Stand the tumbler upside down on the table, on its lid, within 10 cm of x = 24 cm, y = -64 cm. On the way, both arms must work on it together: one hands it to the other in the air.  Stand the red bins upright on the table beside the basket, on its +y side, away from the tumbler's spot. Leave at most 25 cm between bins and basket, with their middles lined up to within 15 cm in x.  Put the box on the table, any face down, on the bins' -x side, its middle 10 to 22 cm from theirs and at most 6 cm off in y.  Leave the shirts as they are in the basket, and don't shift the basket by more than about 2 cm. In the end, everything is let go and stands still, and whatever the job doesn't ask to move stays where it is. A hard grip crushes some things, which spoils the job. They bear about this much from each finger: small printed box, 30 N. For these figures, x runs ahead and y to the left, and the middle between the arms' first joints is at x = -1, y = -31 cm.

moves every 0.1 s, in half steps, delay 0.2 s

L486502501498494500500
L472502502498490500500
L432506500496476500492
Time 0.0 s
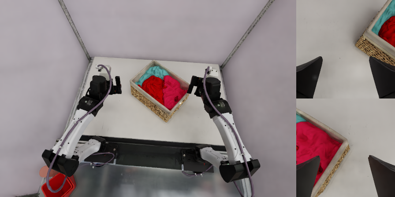C562 R576675363510548587598508484089 L453679368513545589599491490090

L398506498494462498492
L361510484490448499486
L344510469490438497491
L335508451488432497485
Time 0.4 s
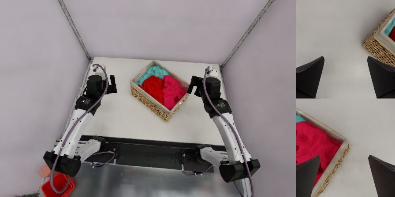C562 R576675363510548587598508484089 L443680369502547588600491502082

L334508437488430497490
L341510421488428495485
L349508408488428495491
L362504392490426495486
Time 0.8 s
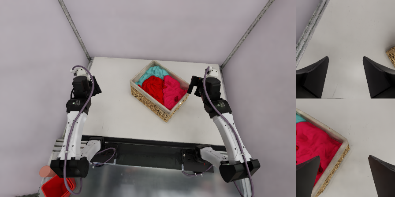C562 R576675363510548587598508484089 L418683363474553580593491536065

L371502381490424495491
L384502366490422495487
L394502358490422495493
L411500347492420492495
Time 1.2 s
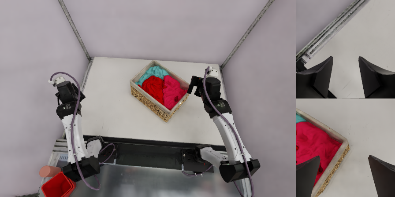C562 R576675363510548587598508484089 L396686347449560561572492569049

L425498340492420492500
L449498337492420492500
L463498336492420492500
L485498337494418492500
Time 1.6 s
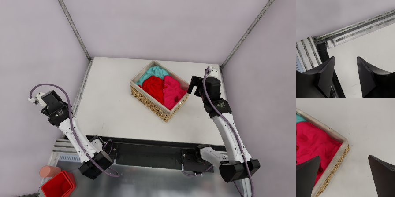C562 R576675363510548587598508484089 L381688325432566532538493592044

L497498336494418492500
L517498339494418492500
L531502342493418490500
L548506351493418490500
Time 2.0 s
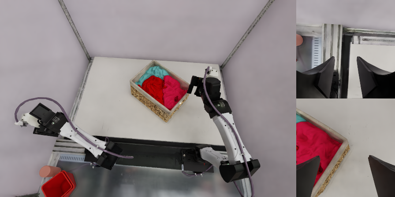C562 R576675363510548587598508484089 L377690300429571500496496600044

L560510358495418488500
L571518368495420486500
L577528375497420484500
L572540396497432484500
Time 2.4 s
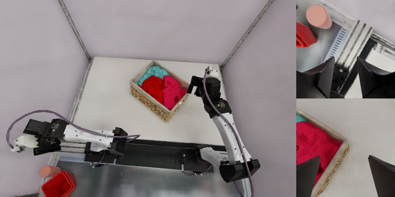C562 R576675363510548587598508484089 L383692278439574471455498589044

L563546414499444484500
L541538444497466490500
L522526461498480494500
L503510480496494500500
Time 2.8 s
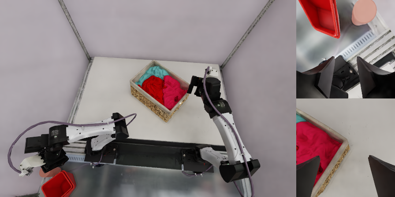C562 R576675363510548587598508484089 L393698262460578452425502566044

L495500488
L496496492
L498498494
L500498494
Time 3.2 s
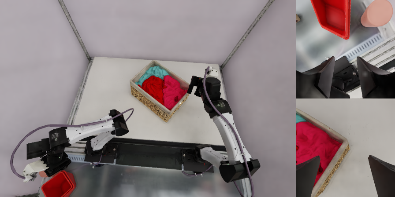C562 R576675363510548587598508484089 L395700259464578449421503561044

L500498494
L500498496
hold
hold
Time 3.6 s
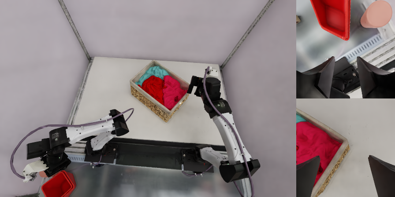C562 R576675363510548587598508484089 L395700258464578449421503561044

hold
L496506492
L491514486
L478532473500502498500
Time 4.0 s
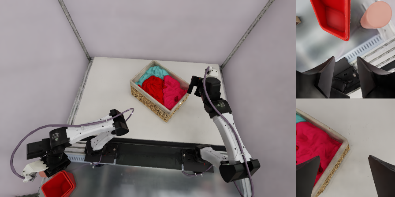C562 R576675363510548587598508484089 L395700258463577448421504561044

L466546464
L457556454
L449560449500508502500
L451550455498508506500
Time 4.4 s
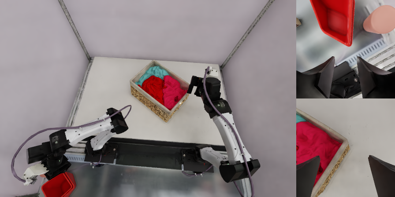C562 R576675363510548587598508484089 L394705254465578448420505560044

L454536461496508508500
L460516472497508510500
L467508478496506508500
L479504487498504506500
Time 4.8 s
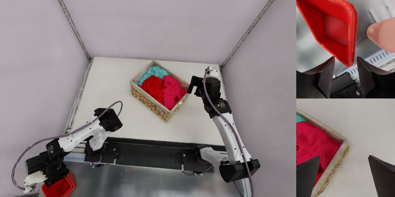C562 R576675363510548587598508484089 L389715248466579449421506561044

L486502495
L492500498500502502460
L494500500502502502460
L496502500502500500470
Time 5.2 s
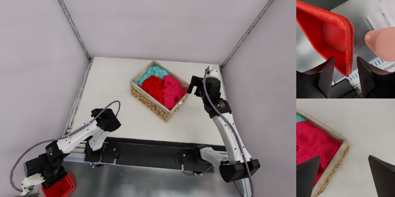C562 R576675363510548587598508484089 L387716246463578449422505562037

L496502500
L496502502
L496502502
L498496502
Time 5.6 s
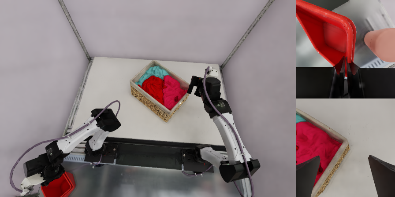C562 R576675363510548587598508484089 L386716246463577448422505563004

L498490502
L502470504
L504450506
L508416506
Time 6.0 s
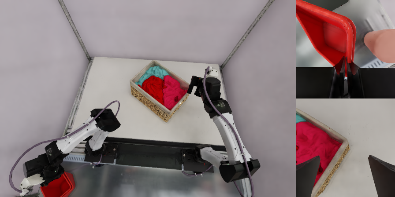C562 R576675363510548587598508484089 L386716246463578449422505563004

L510388501
L512376497496500504497
L518384499
L522416503
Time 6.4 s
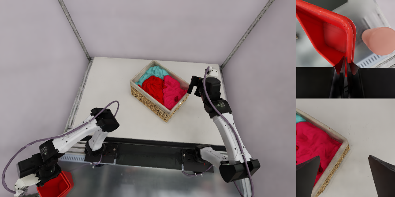C562 R576675363510548587598508484089 L386706246463579450423504563004

L522440505
L518464505
L514474503
L508476500
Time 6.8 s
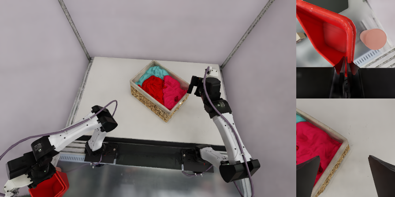C562 R576675363510548587598508484089 L387695246463579451422503563004

L504474498494500504497
L502472496492500504497
L502472494492500504497
L502474494492500504497
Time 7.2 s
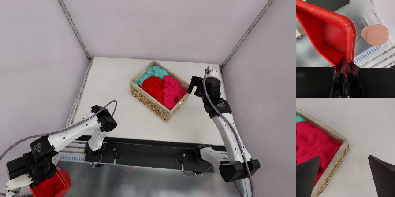C562 R576675363510548587598508484089 L388695247464580452423503563004

L502480496494500504497
L504490498
L504494498
L504496498
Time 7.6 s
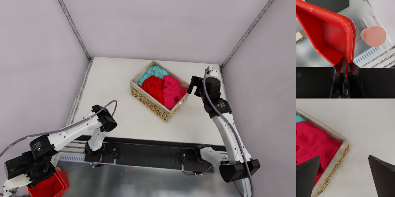C562 R576675363510548587598508484089 L388692246463579451423503564004

L502500498
hold
hold
hold
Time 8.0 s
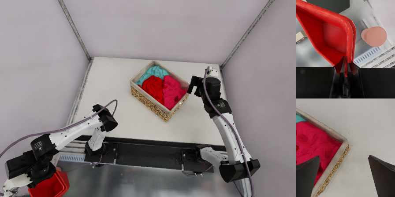C562 R576675363510548587598508484089 L389691246463578450423503563004

L503500514502504496497
L508500528502510492497
L519496561505526482497
L529490591507540474497
L539480618508558467497
L547478632508570465497
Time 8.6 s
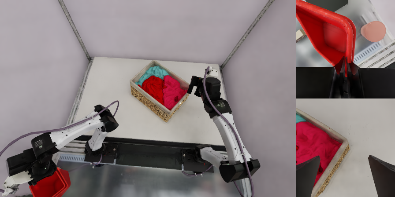C562 R576675363510548587598508484089 L389691251462580453427505568004

L547478632508578467497
L543482626506582470497
L533488618507582474497
L521494617509582475497
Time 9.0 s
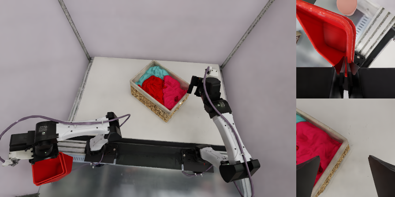C562 R576675363510548587598508484089 L392685270455584471459509591004

L515504619511582475497
L511510624511582473497
L513516633508586471497
L516520641506588472497
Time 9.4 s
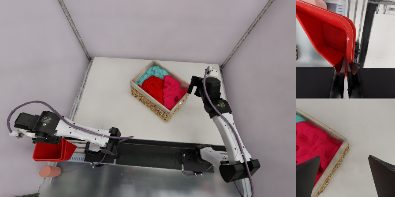C562 R576675363510548587598508484089 L393681288452588495504508600004

L522524651507588476497
L527526657505588478497
L531526669507586486497
L534524676509586489497
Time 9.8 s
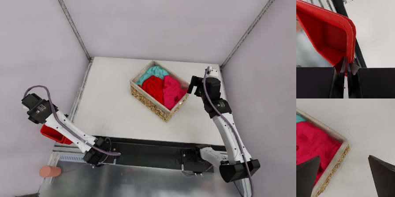C562 R576675363510548587598508484089 L395683310466593516550503587004

L542526682514580495497
L548526682516576499497
L558528681520572503497
L568526678522568503497
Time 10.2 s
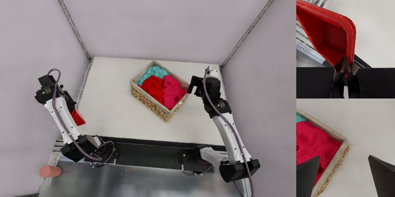C562 R576675363510548587598508484089 L400687334480593530582499557004

L580528676524566505497
L590528671524562505497
L605532664526560505497
L615534658528558502497
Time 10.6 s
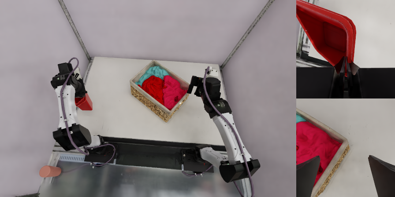C562 R576675363510548587598508484089 L410692359490590542597499525004

L624540647530556502497
L630544639530556500497
L623556617528548500497
L616572596524542499497
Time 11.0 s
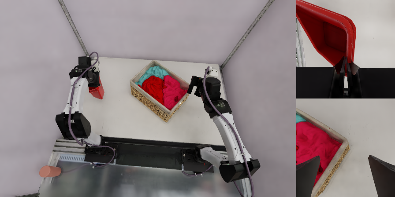C562 R576675363510548587598508484089 L426698380501585552600501496004

L586582565516530499497
L562586543510522497497
L538574528508514498497
L525562517506510496497
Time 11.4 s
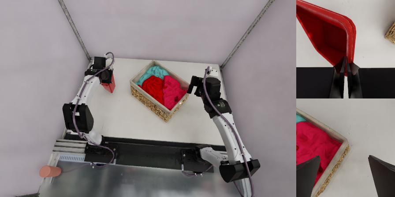C562 R576675363510548587598508484089 L441707393511580559597504477004

L519546513504506496497
L519534509504506496497
L518528507502506496497
L518528501500506496497
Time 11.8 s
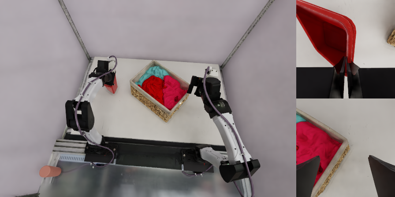C562 R576675363510548587598508484089 L443714395512579561597505475004

L518528497498506496497
L518528497496506496497
L518528495496506496497
L516524495496506496497
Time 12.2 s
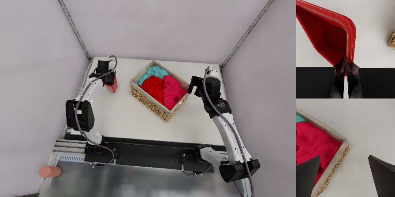C562 R576675363510548587598508484089 L443714396512577562597505475004

L514518495498504498497
L510506497
L506504498
L502504496
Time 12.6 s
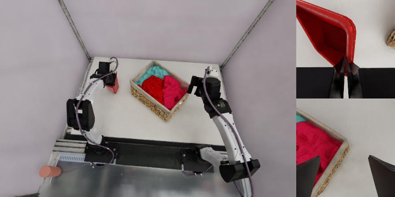C562 R576675363510548587598508484089 L444717396514578561596504473004

L500504496
L500504496
L500504496
L500504496
L500504496
L500504496
L500504496
L500504496
L500504496498500500537
L500504496498500500537
L500502496498500500531
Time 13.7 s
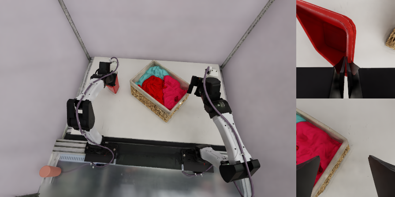C562 R576675363510548587598508484089 L445717396514577562596504472006

hold
L498496502
L498496502
L498496502
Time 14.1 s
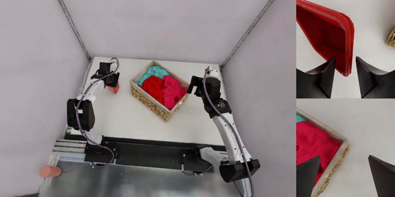C562 R576675363510548587598508484089 L445718395515578561596504472040

L496490496
L495482490
L490458472
L486434457
L464402438504496498500
L449378421506492498500
L413380411508482498505
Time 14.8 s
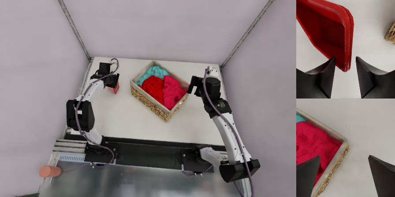C562 R576675363510548587598508484089 L445716391514580558596503472040

L385392408506474498505
L364416403506464498507
L354436398504460498500
L358454388504456498507
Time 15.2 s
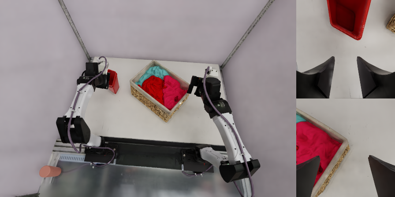C562 R576675363510548587598508484089 L432700380509577563599502483044

L365470379502456498500
L378486367502452496507
L386490362502450496500
L400496351504446498506
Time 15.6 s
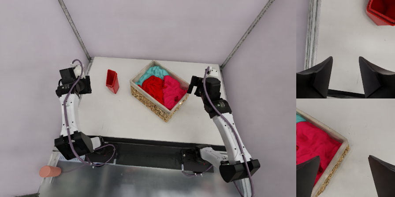C562 R576675363510548587598508484089 L408691365492574566599501511052

L409498347506444500500
L427506340508442500507
L439510337508440500505
L457516336508436502507
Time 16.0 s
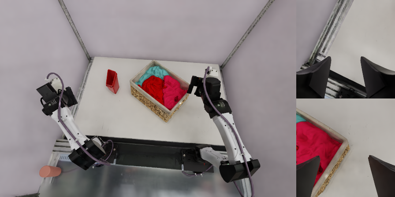C562 R576675363510548587598508484089 L389690342470572562590499544058

L473522339506434502500
L491530346506434504506
L500532352506432504500
L512538361506430506507
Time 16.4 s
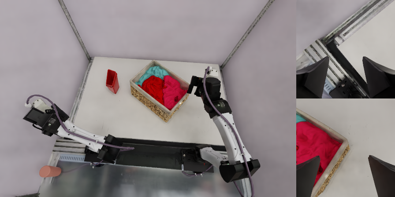C562 R576675363510548587598508484089 L380692314446569548564497577066

L519540367504430508505
L525544376503432510507
L527542380501432510500
L526544384497434512507
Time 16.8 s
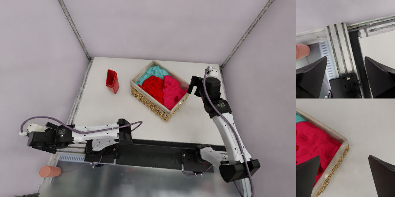C562 R576675363510548587598508484089 L381697290428566521525495597073

L520542385493434514500
L510540395489444517505
L503536404487454515500
L492522426487468515500
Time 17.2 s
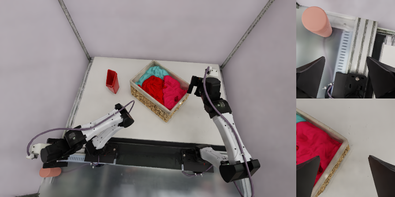C562 R576675363510548587598508484089 L387705271423563490484496599080

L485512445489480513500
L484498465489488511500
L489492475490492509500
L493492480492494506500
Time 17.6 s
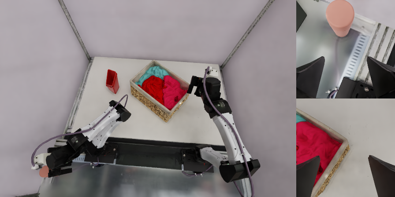C562 R576675363510548587598508484089 L387711262424560476469497595081

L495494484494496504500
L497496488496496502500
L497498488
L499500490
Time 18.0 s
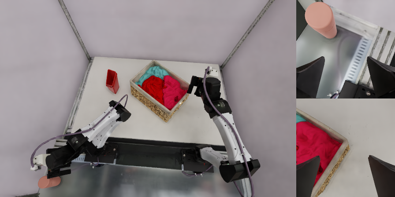C562 R576675363510548587598508484089 L386710261423558474467499595081

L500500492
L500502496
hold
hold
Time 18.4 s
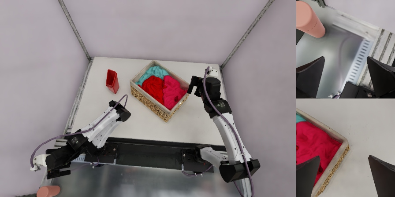C562 R576675363510548587598508484089 L386710260422557472466500594081

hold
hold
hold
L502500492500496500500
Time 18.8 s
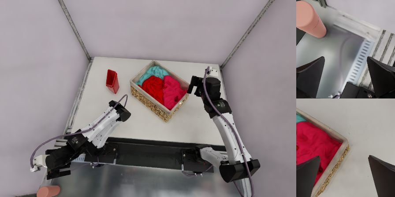C562 R576675363510548587598508484089 L386710259423557471465500594081

L503500480500492500500
L505500452500480500500
L506500428500468500500
L501504408498462502500
L494508396496462502500
L478520401494468504500
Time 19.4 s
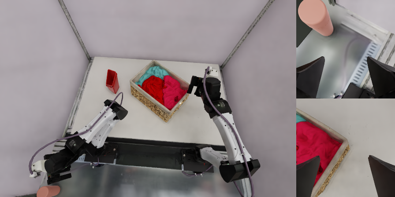C562 R576675363510548587598508484089 L387711253427559465456499590081

L463530406492476504500
L450538423490486507500
L440538431488492509500
L437526441487496511500
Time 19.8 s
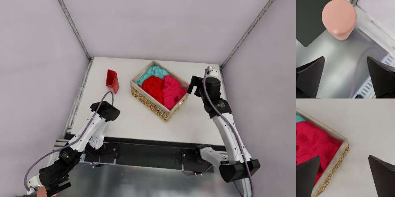C562 R576675363510548587598508484089 L385719240436563456442497582081

L437520445485498511500
L445510451485498511500
L451506457487498511500
L462498466489498511500
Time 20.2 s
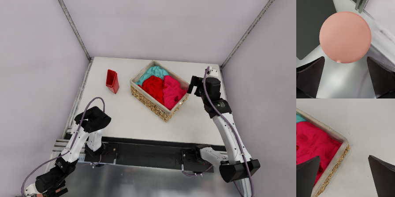C562 R576675363510548587598508484089 L378729233437563455441498580081

L470494474488498509500
L479488483490500509500
L485486489492500506500
L492488494494500504460
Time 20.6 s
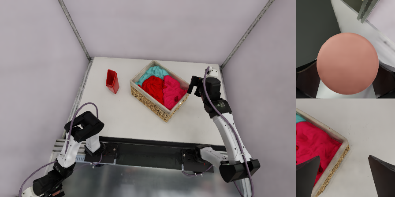C562 R576675363510548587598508484089 L373731229436560453440498580081

L494492498496500502460
L496494498498500502460
L496494500498500500460
L496494500498502500460
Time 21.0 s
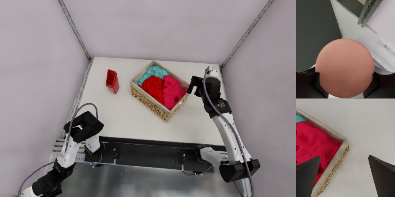C562 R576675363510548587598508484089 L372730228435558452440499580047

L496494500498502500460
L498488500
L500482498
L504462502
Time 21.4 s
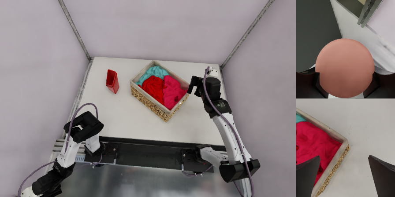C562 R576675363510548587598508484089 L372730228435558451440499580047

L510440505
L519416511
L521396509496500504490
L517406509494502504490
L519430509
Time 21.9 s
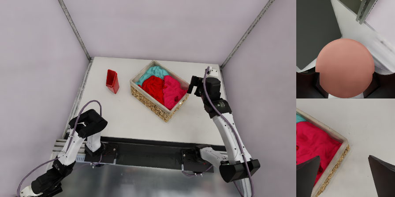C562 R576675363510548587598508484089 L374725231436560452440499580047

L514462507
L508476504
L502474498
L498466492494504504490
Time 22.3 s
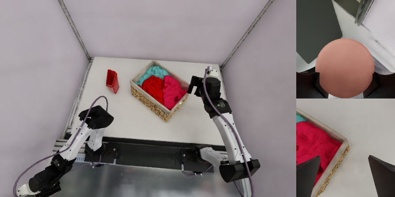C562 R576675363510548587598508484089 L376718232436559451439499579047

L495462490492504506490
L493462488492504506490
L493464488492504506490
L494474492494502504490
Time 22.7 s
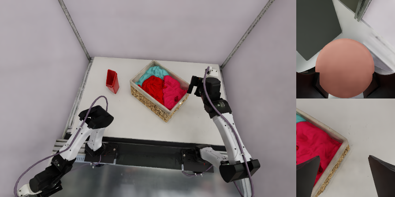C562 R576675363510548587598508484089 L377718233436561453439498579047

L496490498
L500500502
L500504502
hold
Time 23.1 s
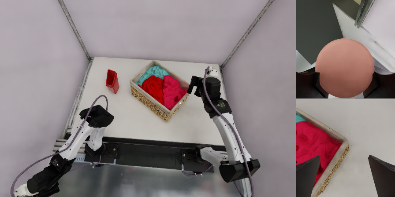C562 R576675363510548587598508484089 L376714232434557451440499580047

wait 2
L493500514502504502490
L488498529506506502490
L476494567514514505490
L466490602523520509490
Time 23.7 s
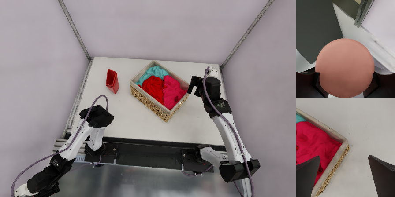C562 R576675363510548587598508484089 L376714232434558452441499580047

L464486642533526512490
L467486666543530514490
L480488681549534509490
L493490689554534507490
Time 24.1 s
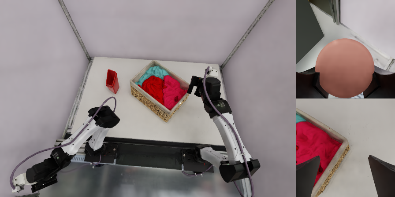C562 R576675363510548587598508484089 L371711247426557465452491587047

L505486688556536503490
L512476686558536503490
L520462679558538503490
L524452677558540503490
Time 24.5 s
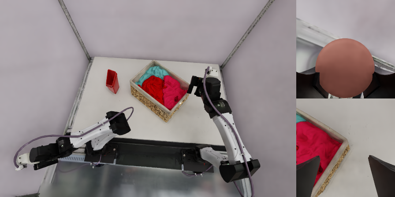C562 R576675363510548587598508484089 L368708275418556495474471592047

L534442672558544501490
L538434670560546499490
L549430665560548495490
L555424661560550491490
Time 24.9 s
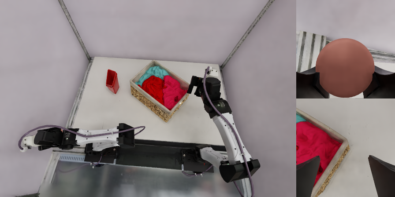C562 R576675363510548587598508484089 L371700303419550530500449586047

L565420659559552487490
L571414654559554485490
R498500500 L582416650555556479490
R494500502500496500500 L592420645553558473490
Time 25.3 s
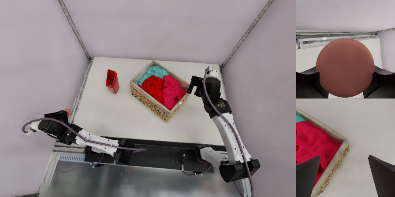C562 R576675363510548587598508484089 L382691328435542563520429567047

R474496505500486500500 L606424636548558467490
R455492511500474502500 L615426628544558461490
R417486517502454502500 L629430615540560458490
R385476520504436502500 L638426604536560456490
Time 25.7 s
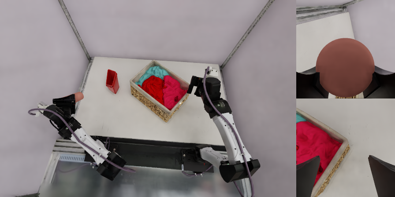C562 R575675363509548587599508485089 L398683349465532588527414543047

R359462518510422503492 L649428590531562454490
R346452513514414505492 L657434577525564453490
R344446503518412507493 L666440559519564451490
R343442495520410507500 L671442547515564451490
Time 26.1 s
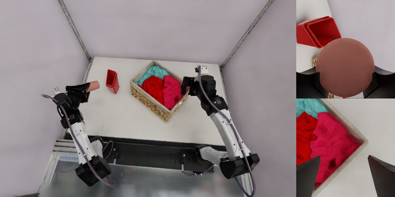C562 R561676364485550585599509512085 L421677365503525597518405524047

R345440483524408507500 L676444526509564449490
R348438472527408509500 L677446512505566450490
R352436460529408510500 L676450492499566452490
R357434452529408512500 L675454480495566454490
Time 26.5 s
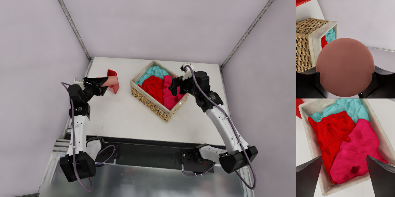C562 R540671363451546574586511551081 L448673371541517590503402518047

R371436447529414512500 L660458467492560458490
R387438444529420514500 L644462460492556462490
R413448451525438513500 L602466464492540470490
R436456460521452511500 L569470474495528476490
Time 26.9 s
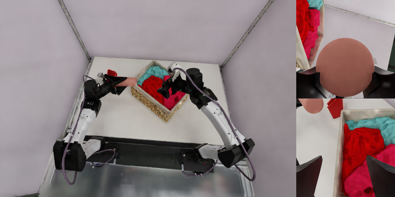C562 R521666358423537552558508581081 L476670367571511569490404525047

R460464474517468509500 L533474488499514484490
R475470485512480507500 L516478497501508488490
R484476493510486505500 L506484504502502492490
R486478495508490506500 L504490506
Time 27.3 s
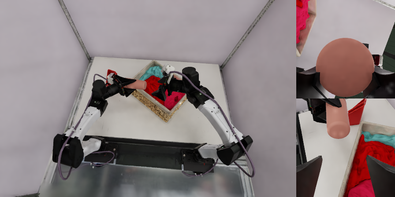C562 R513662353413531537540505591081 L487667362582506557485406530047

R488480497506492506500 L502492506
R488480497506492506500 L502494506
R490482497506494504500 L502494506
R492488498504494502500 L502496504
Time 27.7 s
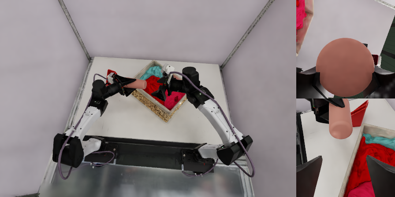C562 R512661352411530535538504592081 L487666363582504557484406530047

R496494498 L502496502
hold
R502504500
R502504500
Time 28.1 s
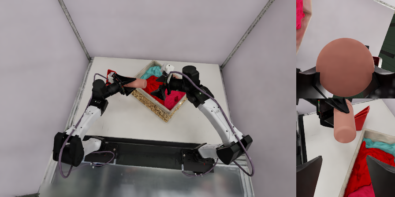C562 R510659352410527533535502594081 L488666363582503557483406530047

R502504500
R502504500
R502504500
R502504500
R502504500
R502504500
R502504500
R494506504
R488506507
R469512516500498502500
R453512525500498504500
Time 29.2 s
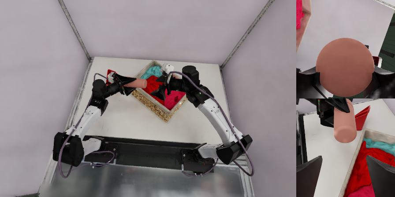C562 R510659352410528533535502594081 L488665363582502557482406530047

R436512532502498506500
R426506538502500508500
R430498534504502508500
R440492531506504508500
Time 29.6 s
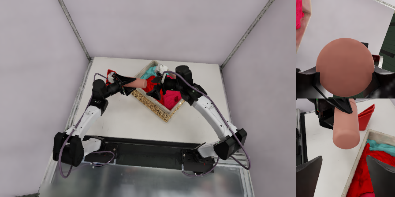C562 R503665354409529529531504595081 L488665363582502557482406530047

R459484524506506508500
R473480520506506508500
R485480515506506508500
R491480513504506506500
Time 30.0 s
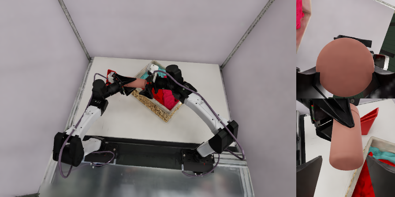C562 R495667357408529528530504595081 L488665363582502557482406530047

R495484510504504506460
R494486508502504504460
R494488508502504504460
R496488506502504504460
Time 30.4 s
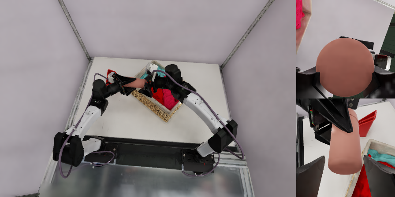C562 R494666358408528529531503595059 L488665363582503557483406530047

R496488506502504504460
R496488506502504504460
R496488506
R496488504
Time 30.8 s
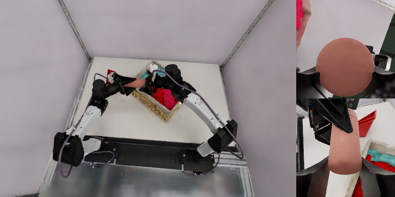C562 R494666358408528529531503595047 L488665363582503557482406530047

R496488504
R496488504
R496490504
R498490502
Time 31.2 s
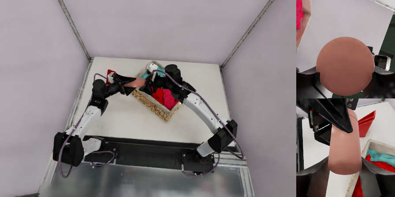C562 R494666358409528530532503595047 L488665364582503557482407531047

R498492502 L502502496
R498492502 L502502496
R498492500 L502502496
R498492500 L502502496
R498492500 L502502496
R498492500 L502502496
R500492500 L502502496
R500492500 L502502496
R500492500 L502502496
R500494500 L502502496
R500494500 L502502496
R500494500 L502502496502502502535
R500494500 L502502496502502502535
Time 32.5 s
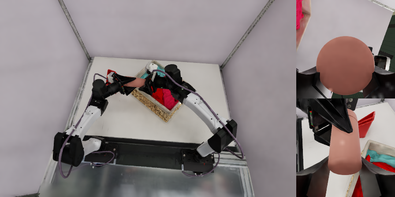C562 R493666358409527530532503595047 L487665364582503558481407531047

R500494500 L502502496502502502532
R504508496 L496500506496498498500
R506518496502496494490 L494502508492496496500
R506518496502496494490 L494502508492496496500
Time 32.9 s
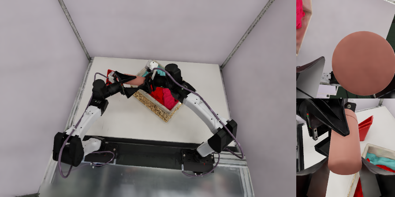C562 R492663359408524532534504594047 L488665362584502555485405527081

R506518496502496494490 L494502508492496496500
R506518496500496494490 L484502501492496496500
R506518496498496494490 L476502493492496498500
R506516494496496494490 L447502477492496498500
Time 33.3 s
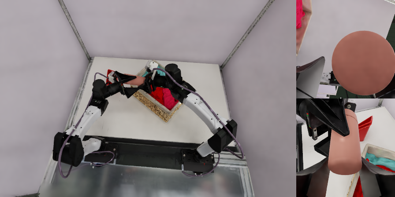C562 R492663359408524532534502594047 L488665362584502555484405527081

R504516492494498496490 L420504462494494498500
R510514491494498496490 L392516462486486499500
R518506491 L380532469478480499500
R548500497496506496490 L369552493464466498500
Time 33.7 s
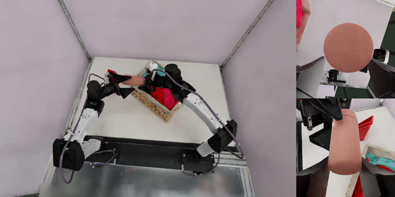C562 R492663359408525531532501595047 L480663360582501558482405526081

R576494506494514496490 L363572514452454495500
R621484521494530494490 L357586526443446489493
R650472530494542494490 L355594528439440485493
R668474535491554490490 L353598520439436483492
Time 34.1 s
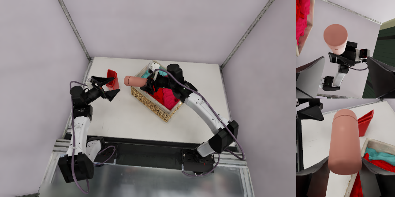C562 R498665360410528532535504594047 L458665360568506573476408530080

R677484540487562487490 L352598510439434483500
R682502536481568485490 L352596496441430483494
R686510534475572483490 L351594486443428483500
R691510519475576483490 L354590470443428481494
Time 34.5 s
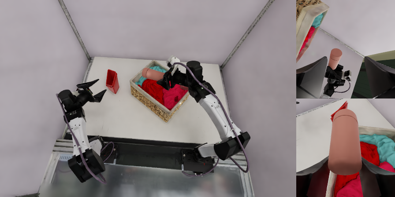C562 R522660366421531552556504583047 L435676363542523588456420542071

R693502505475578485490 L355586458445428481500
R691504485475580485490 L362588440443428477494
R691506471471580488490 L370590425443428475500
R682522454465580486490 L383592406440428471495
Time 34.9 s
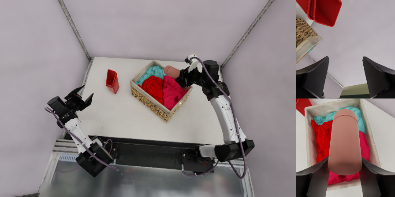C562 R550664371446545571581506558047 L412687360511543590434435539065

R675536442459580488490 L392590394440428469500
R654562429449574489490 L409588377442430465495
R638578418443570491490 L420586364442430461500
R607596414436560496490 L440580351442430457500
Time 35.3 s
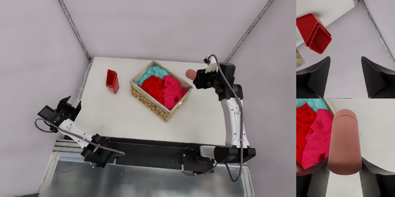C562 R576668367477560577597506524047 L392697347486563576415453524060

R583614413430552498490 L455576342443432455500
R555634413420542502490 L477568333445432451500
R537648408412536505490 L490562326447432449500
R518654399408532507490 L508552321449432445500
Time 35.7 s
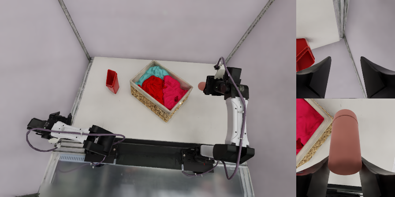C562 R592680357497579561600506497047 L379706327474582552404471498057

R508648391408528507490 L520542319451432443500
R502634396418524507490 L534534314453432443500
R499620402428520504490 L546526313455432442500
R500602422446516501490 L558520312459434442500
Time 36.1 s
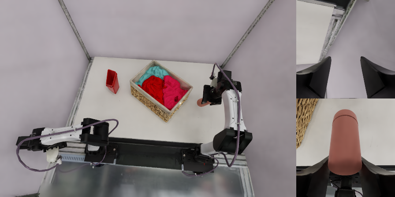C562 R593701346498596526599506484047 L374711300478595524407487466057

R503590438460512498490 L568514314463436442500
R506570458474510495490 L578512317467438442500
R506556472482508495490 L588512323469442444500
R507538478486508495490 L601512330473446443500
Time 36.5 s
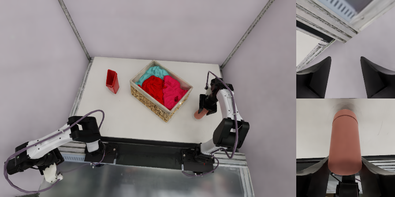C562 R592717337496600504598505479047 L375713271493600502424496435057

R507528478486508495490 L611512336475448445500
R507520474486508495490 L624514345479450445500
R506516470484506495490 L632516352481452447500
R504514468482506497490 L643522366485456449500
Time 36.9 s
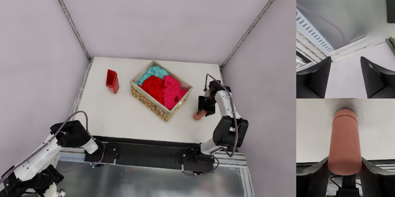C562 R592721338496600504598505478047 L384715243513599490447498415057

R504512466482506497490 L649528375487458449500
R504510466482506497490 L643534400489466455500
R504510466482506497490 L632538419492474460500
R504510468484506497490 L601530450496486468500
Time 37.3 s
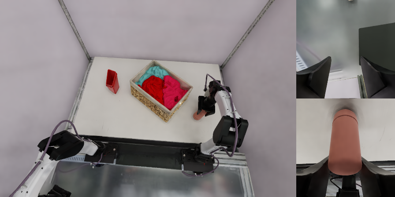C562 R592722338496600505597505478047 L402719221533594490471499404057

R504510470484504497490 L577526472499492474500
R504510470484504497490 L552518493503498478500
R504510470484502497490 L540514506505500480500
R504510472486502497490 L537512516509502481500
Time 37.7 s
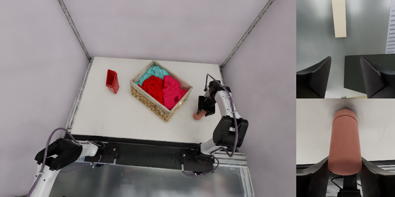C562 R592722338496600505597505476047 L413723211541590488482496402057

R504510472486500497490 L537512520511500481500
R505510474486500497490 L537512522511500481500
R505510474486500499490 L537512524511500481500
R505510474486498499490 L533512522511500483500
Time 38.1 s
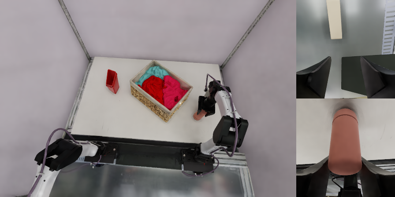C562 R592722338497600504597504475047 L413723209542590486481494402057

R505510474486498499490 L525508519509500487500
R505510474486498499490 L515502513508500492500
R503510476488498499490 L507500510
R503510476488498499490 L502498506
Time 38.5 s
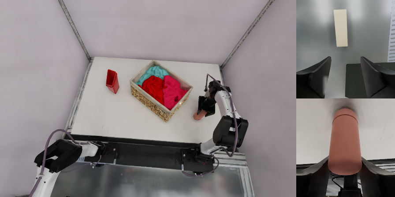C562 R593722338497600504597504475047 L417725211548587490481499402057

R503510476488498499490
R505510476488498499490 L496500498
R505510476488498499490 L496500498
R503510476488498499490 L496500496
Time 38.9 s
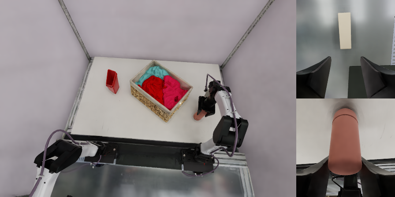C562 R593722338497600504597504475047 L418725213550586491481501402057

R503510476488498499490 L496498496
R503510476488498499490 L496498496
R503510476488498499490 L496498496
R503510476488498499490 L496498496
R503510476488498499490 L496498496
R503510480488498499490 L496498496
R503508482488500499490 L496498496
R501508490486500499490 L496498496
R500506496486500499490 L496498498
R500506500486500499530 L496498496
R498506502488500497530 L498500496
R500506500490498497528 L504510496
R498494508 L510522497498498502500
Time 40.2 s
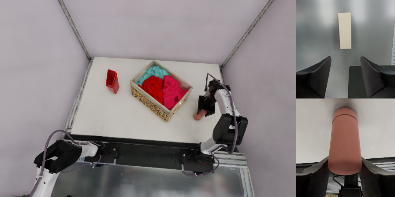C562 R593723338497600499596503474060 L418725213550586492481501402057

R495484516508498502500 L522544497498496502500
R493482520510498501500 L534566498500494502500
R493470522510498501500 L542578502502494502500
R493460522510498501500 L540580496
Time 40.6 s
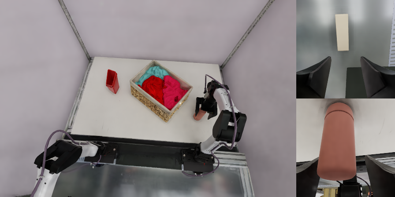C562 R594725335499600491596499473076 L419727212549587491482500402057

R493434524514498501500 L532570494
R493416520516498501500 L524558493
R493400516522498499500 L516542493
R493390510528496496500 L510532497
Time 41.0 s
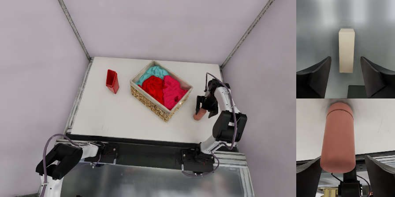C562 R594721337499600493596499473076 L426737212550587494486501401057

R490400505530498496500 L506522502
R490414505528498496500 L504518506
R492444504522498497500 L504514508502500500460
R494464508516498499500 L505514510504500500460
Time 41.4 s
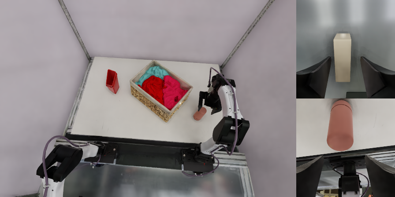C562 R594709338501600501596500473076 L427740210549587492485499401057

R495476510512496499500 L505514512504500500468
R495476512512496499500 L507512512504500500494
R495478514514496499500 L505512512504500500495
R495478516514496499500 L505512512
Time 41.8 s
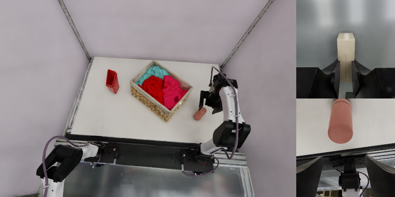C562 R594706337501600503596500473076 L427740210549587491485499401018

R495478516514498499500 L505512512
R497482514512498499500 L505506512504500500506
R499490510508498502500 L503498512
R498498504 L495476514
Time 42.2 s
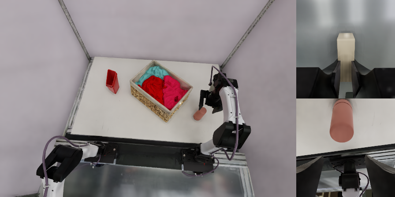C562 R593704338502600507596500474076 L427740210549587491485499401018

R498502504 L487454519
R500504504 L475430525
R500504504 L463406524
R500504504 L461406514494498502500
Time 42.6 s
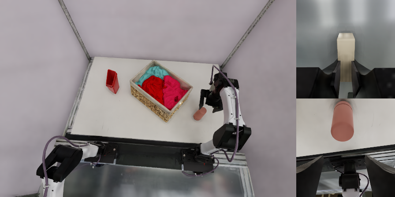C562 R593702338502600509597500474076 L427740212549587494485502401018

R500502502 L467414516492498502500
L483440515494496502500
L489458513
L490466505494498502500
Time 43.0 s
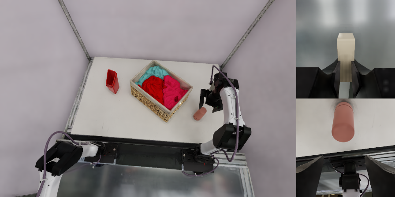C562 R593702339502600509597501474076 L423731214550587494484503401018

L490468499492498502500
L488468495492498502500
L488468495490498503500
L490472495492500502500
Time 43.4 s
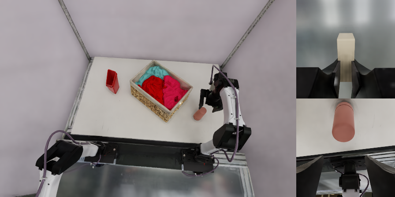C562 R593702339501600509597501475076 L423730215550586497485505401018

L494480498494500502500
L498492500
hold
L500504500
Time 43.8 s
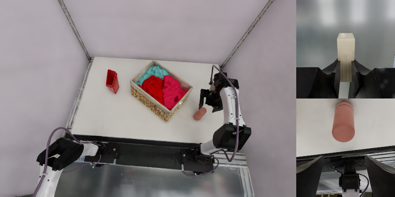C562 R593703339501600509597501475076 L421726215549587493485500401018

L500504498
L500504498
L500504498
L500504498
L500504498
L500504498
L500504498
L500504498
L488496501498506500490
L476490503496512502490
L443470515492528504490
L415450525486542507504
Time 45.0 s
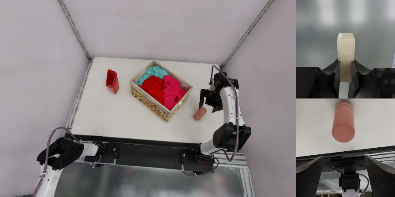C562 R593703339501600509597501475076 L421726215549587493485500401018

L388424544481560511500
L377408563477570515490
L383404585479576517490
L391410600483578515504
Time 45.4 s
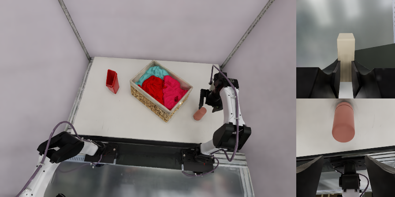C562 R593703339501600509597501475076 L406720218542587476463493407018

L404422614485580515500
L413430621487582513490
L425436628489582515490
L437444634489584513504
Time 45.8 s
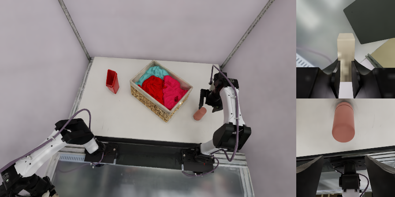C562 R593703339501600509597501475076 L387706233518586453430478432018

L450452637491584513500
L458460639493586510490
L472470640492586508490
L480478641494588506504
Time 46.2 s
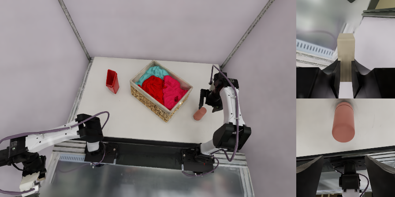C562 R593703339501600509597501475076 L375696256488584447410468471018

L492484643494588504500
L502492642494588504490
L514500641492588502490
L520506641492590500504
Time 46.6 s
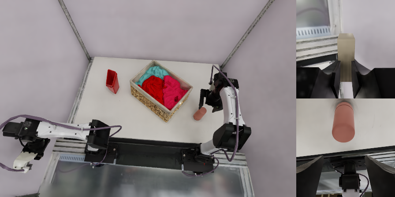C562 R593703339501600509597501475076 L371691279460581457408463516018

L530512639492590498500
L534516636490590499490
L544522636488592499490
L548526638488592501504
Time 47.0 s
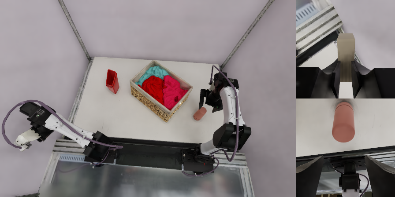C562 R593703339501600509597501475076 L375690302445580478427465558018

L556536637486592501500
L562544639484592499490
L572556636482594499490
L580562636482594501504
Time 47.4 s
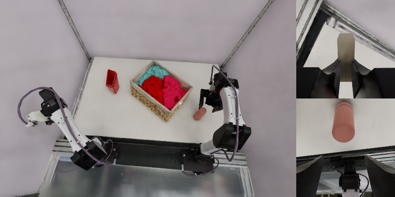C562 R593703339501600509597501475076 L385693323441581502463471588018

L593572627482592503500
L601576625482592503490
L608584612482588505490
L614590602484586505504
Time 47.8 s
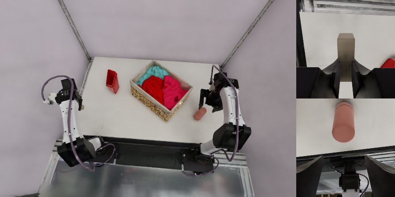C562 R593703339501600509597501475076 L399702343449584519510483598018

L617602586486582505500
L618608573486578505490
L603614558490568507490
L589616547494558504504
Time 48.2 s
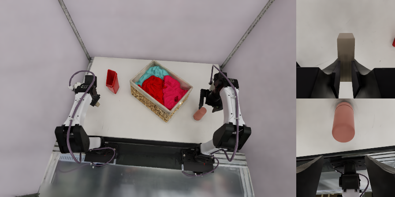C562 R593703339501600509597501475076 L418716356460587529552496586018

L560606533500540504500
L538592526506526502500
L519568525510514499490
L509552522512508499490
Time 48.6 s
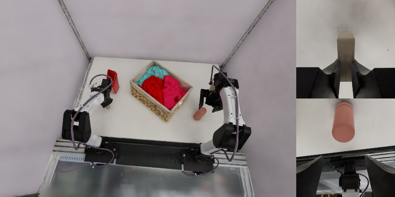C562 R593703339501600509597501475076 L431734359466589531573504568018

L505534520510506497504
L505524516510504499500
L503516510506504500490
L502514506506502500490
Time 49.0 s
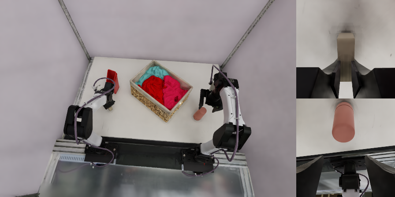C562 R593703339501600509597501475076 L433741361467588534576503565018

L500512500504502500504
L500512498
L500512498502502500490
L500512498
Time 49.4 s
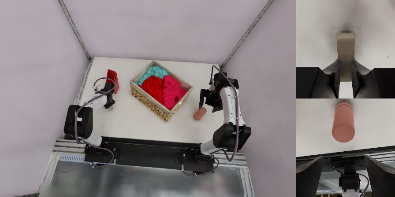C562 R593703339501600509597501475076 L433741362468588536576501565018

L500510498502502500504
L500508496
L500508496500502500490
L500508496
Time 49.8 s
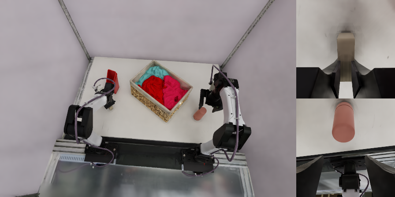C562 R593703339501600509597501475076 L433742363468587537576501565018

L500508496498500500504
L500508496
L500508496498500500490
L500508496
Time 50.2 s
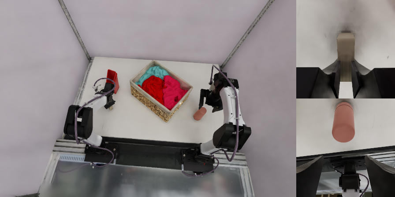C562 R593703339501600509597501475076 L433742363468587537577501564018

L500508494498500500504
L500508496
L500508494498500500530
L500508494498500500529
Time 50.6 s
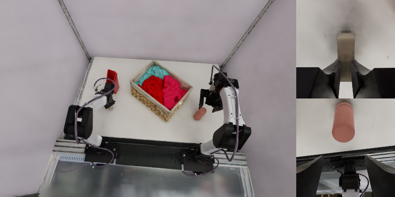C562 R593703339501600509597501475076 L433742363468587537577501564018

L500506496498500500523
L502498504
L502492508
L502492508
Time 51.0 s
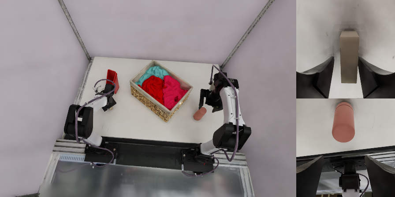C562 R593703339501600509597501475076 L433744361468588536577502564046

L502492506
L504486504
L508480502
L514458493
L519438487
L523406481
L521382477506496498500
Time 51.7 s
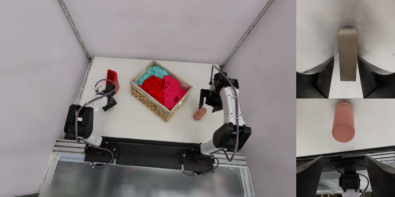C562 R593703339501600509597501475076 L434743360468588535578503563046

L513380475504494500500
L502386470500492502500
L494416468496492504500
L488440469494494506500
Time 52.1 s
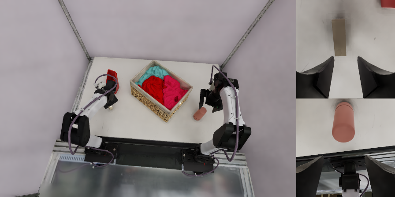C562 R593703339501600509597501475076 L439727360471587540579498562046

L484464473494494506500
L485476481496494506500
L487478489500494506500
L490480495504494504500
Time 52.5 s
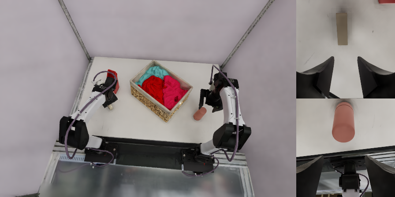C562 R593703339501600509597501475076 L440720357471588537578500562046

L490480499504496504500
L490480501506496504500
L490480501506496504500
L492484500504496502500
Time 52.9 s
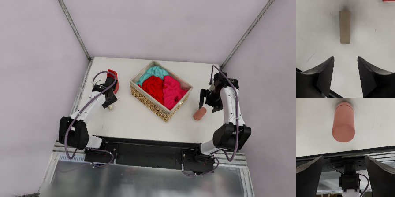C562 R593703339501600509597501475076 L439720356470589535578502563046

L496490500
hold
L498504500
L500506500
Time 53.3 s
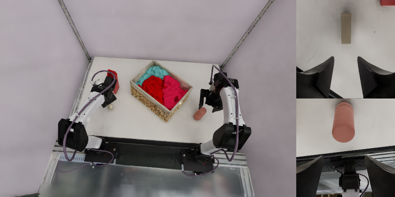C562 R593703339501600509597501475076 L438717356468587537577501564046

L500506500
L502506500
L500506500
L500504500
L500504500
L502504500
L502504500
L502504500
L500504500
L502504500
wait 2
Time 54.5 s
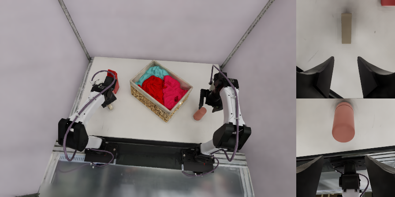C562 R593703339501600509597501475076 L438717356468588537577501564046

hold
hold
hold
hold
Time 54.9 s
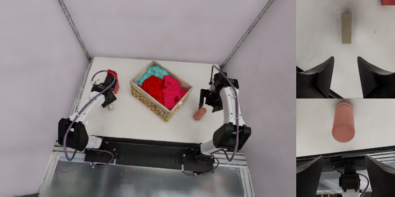C562 R593703339501600509597501475076 L438717356468588536577501564046

hold
hold
hold
hold
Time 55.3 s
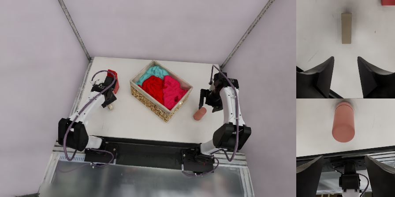C562 R593703339501600509597501475076 L438717356468588536577501564046

done
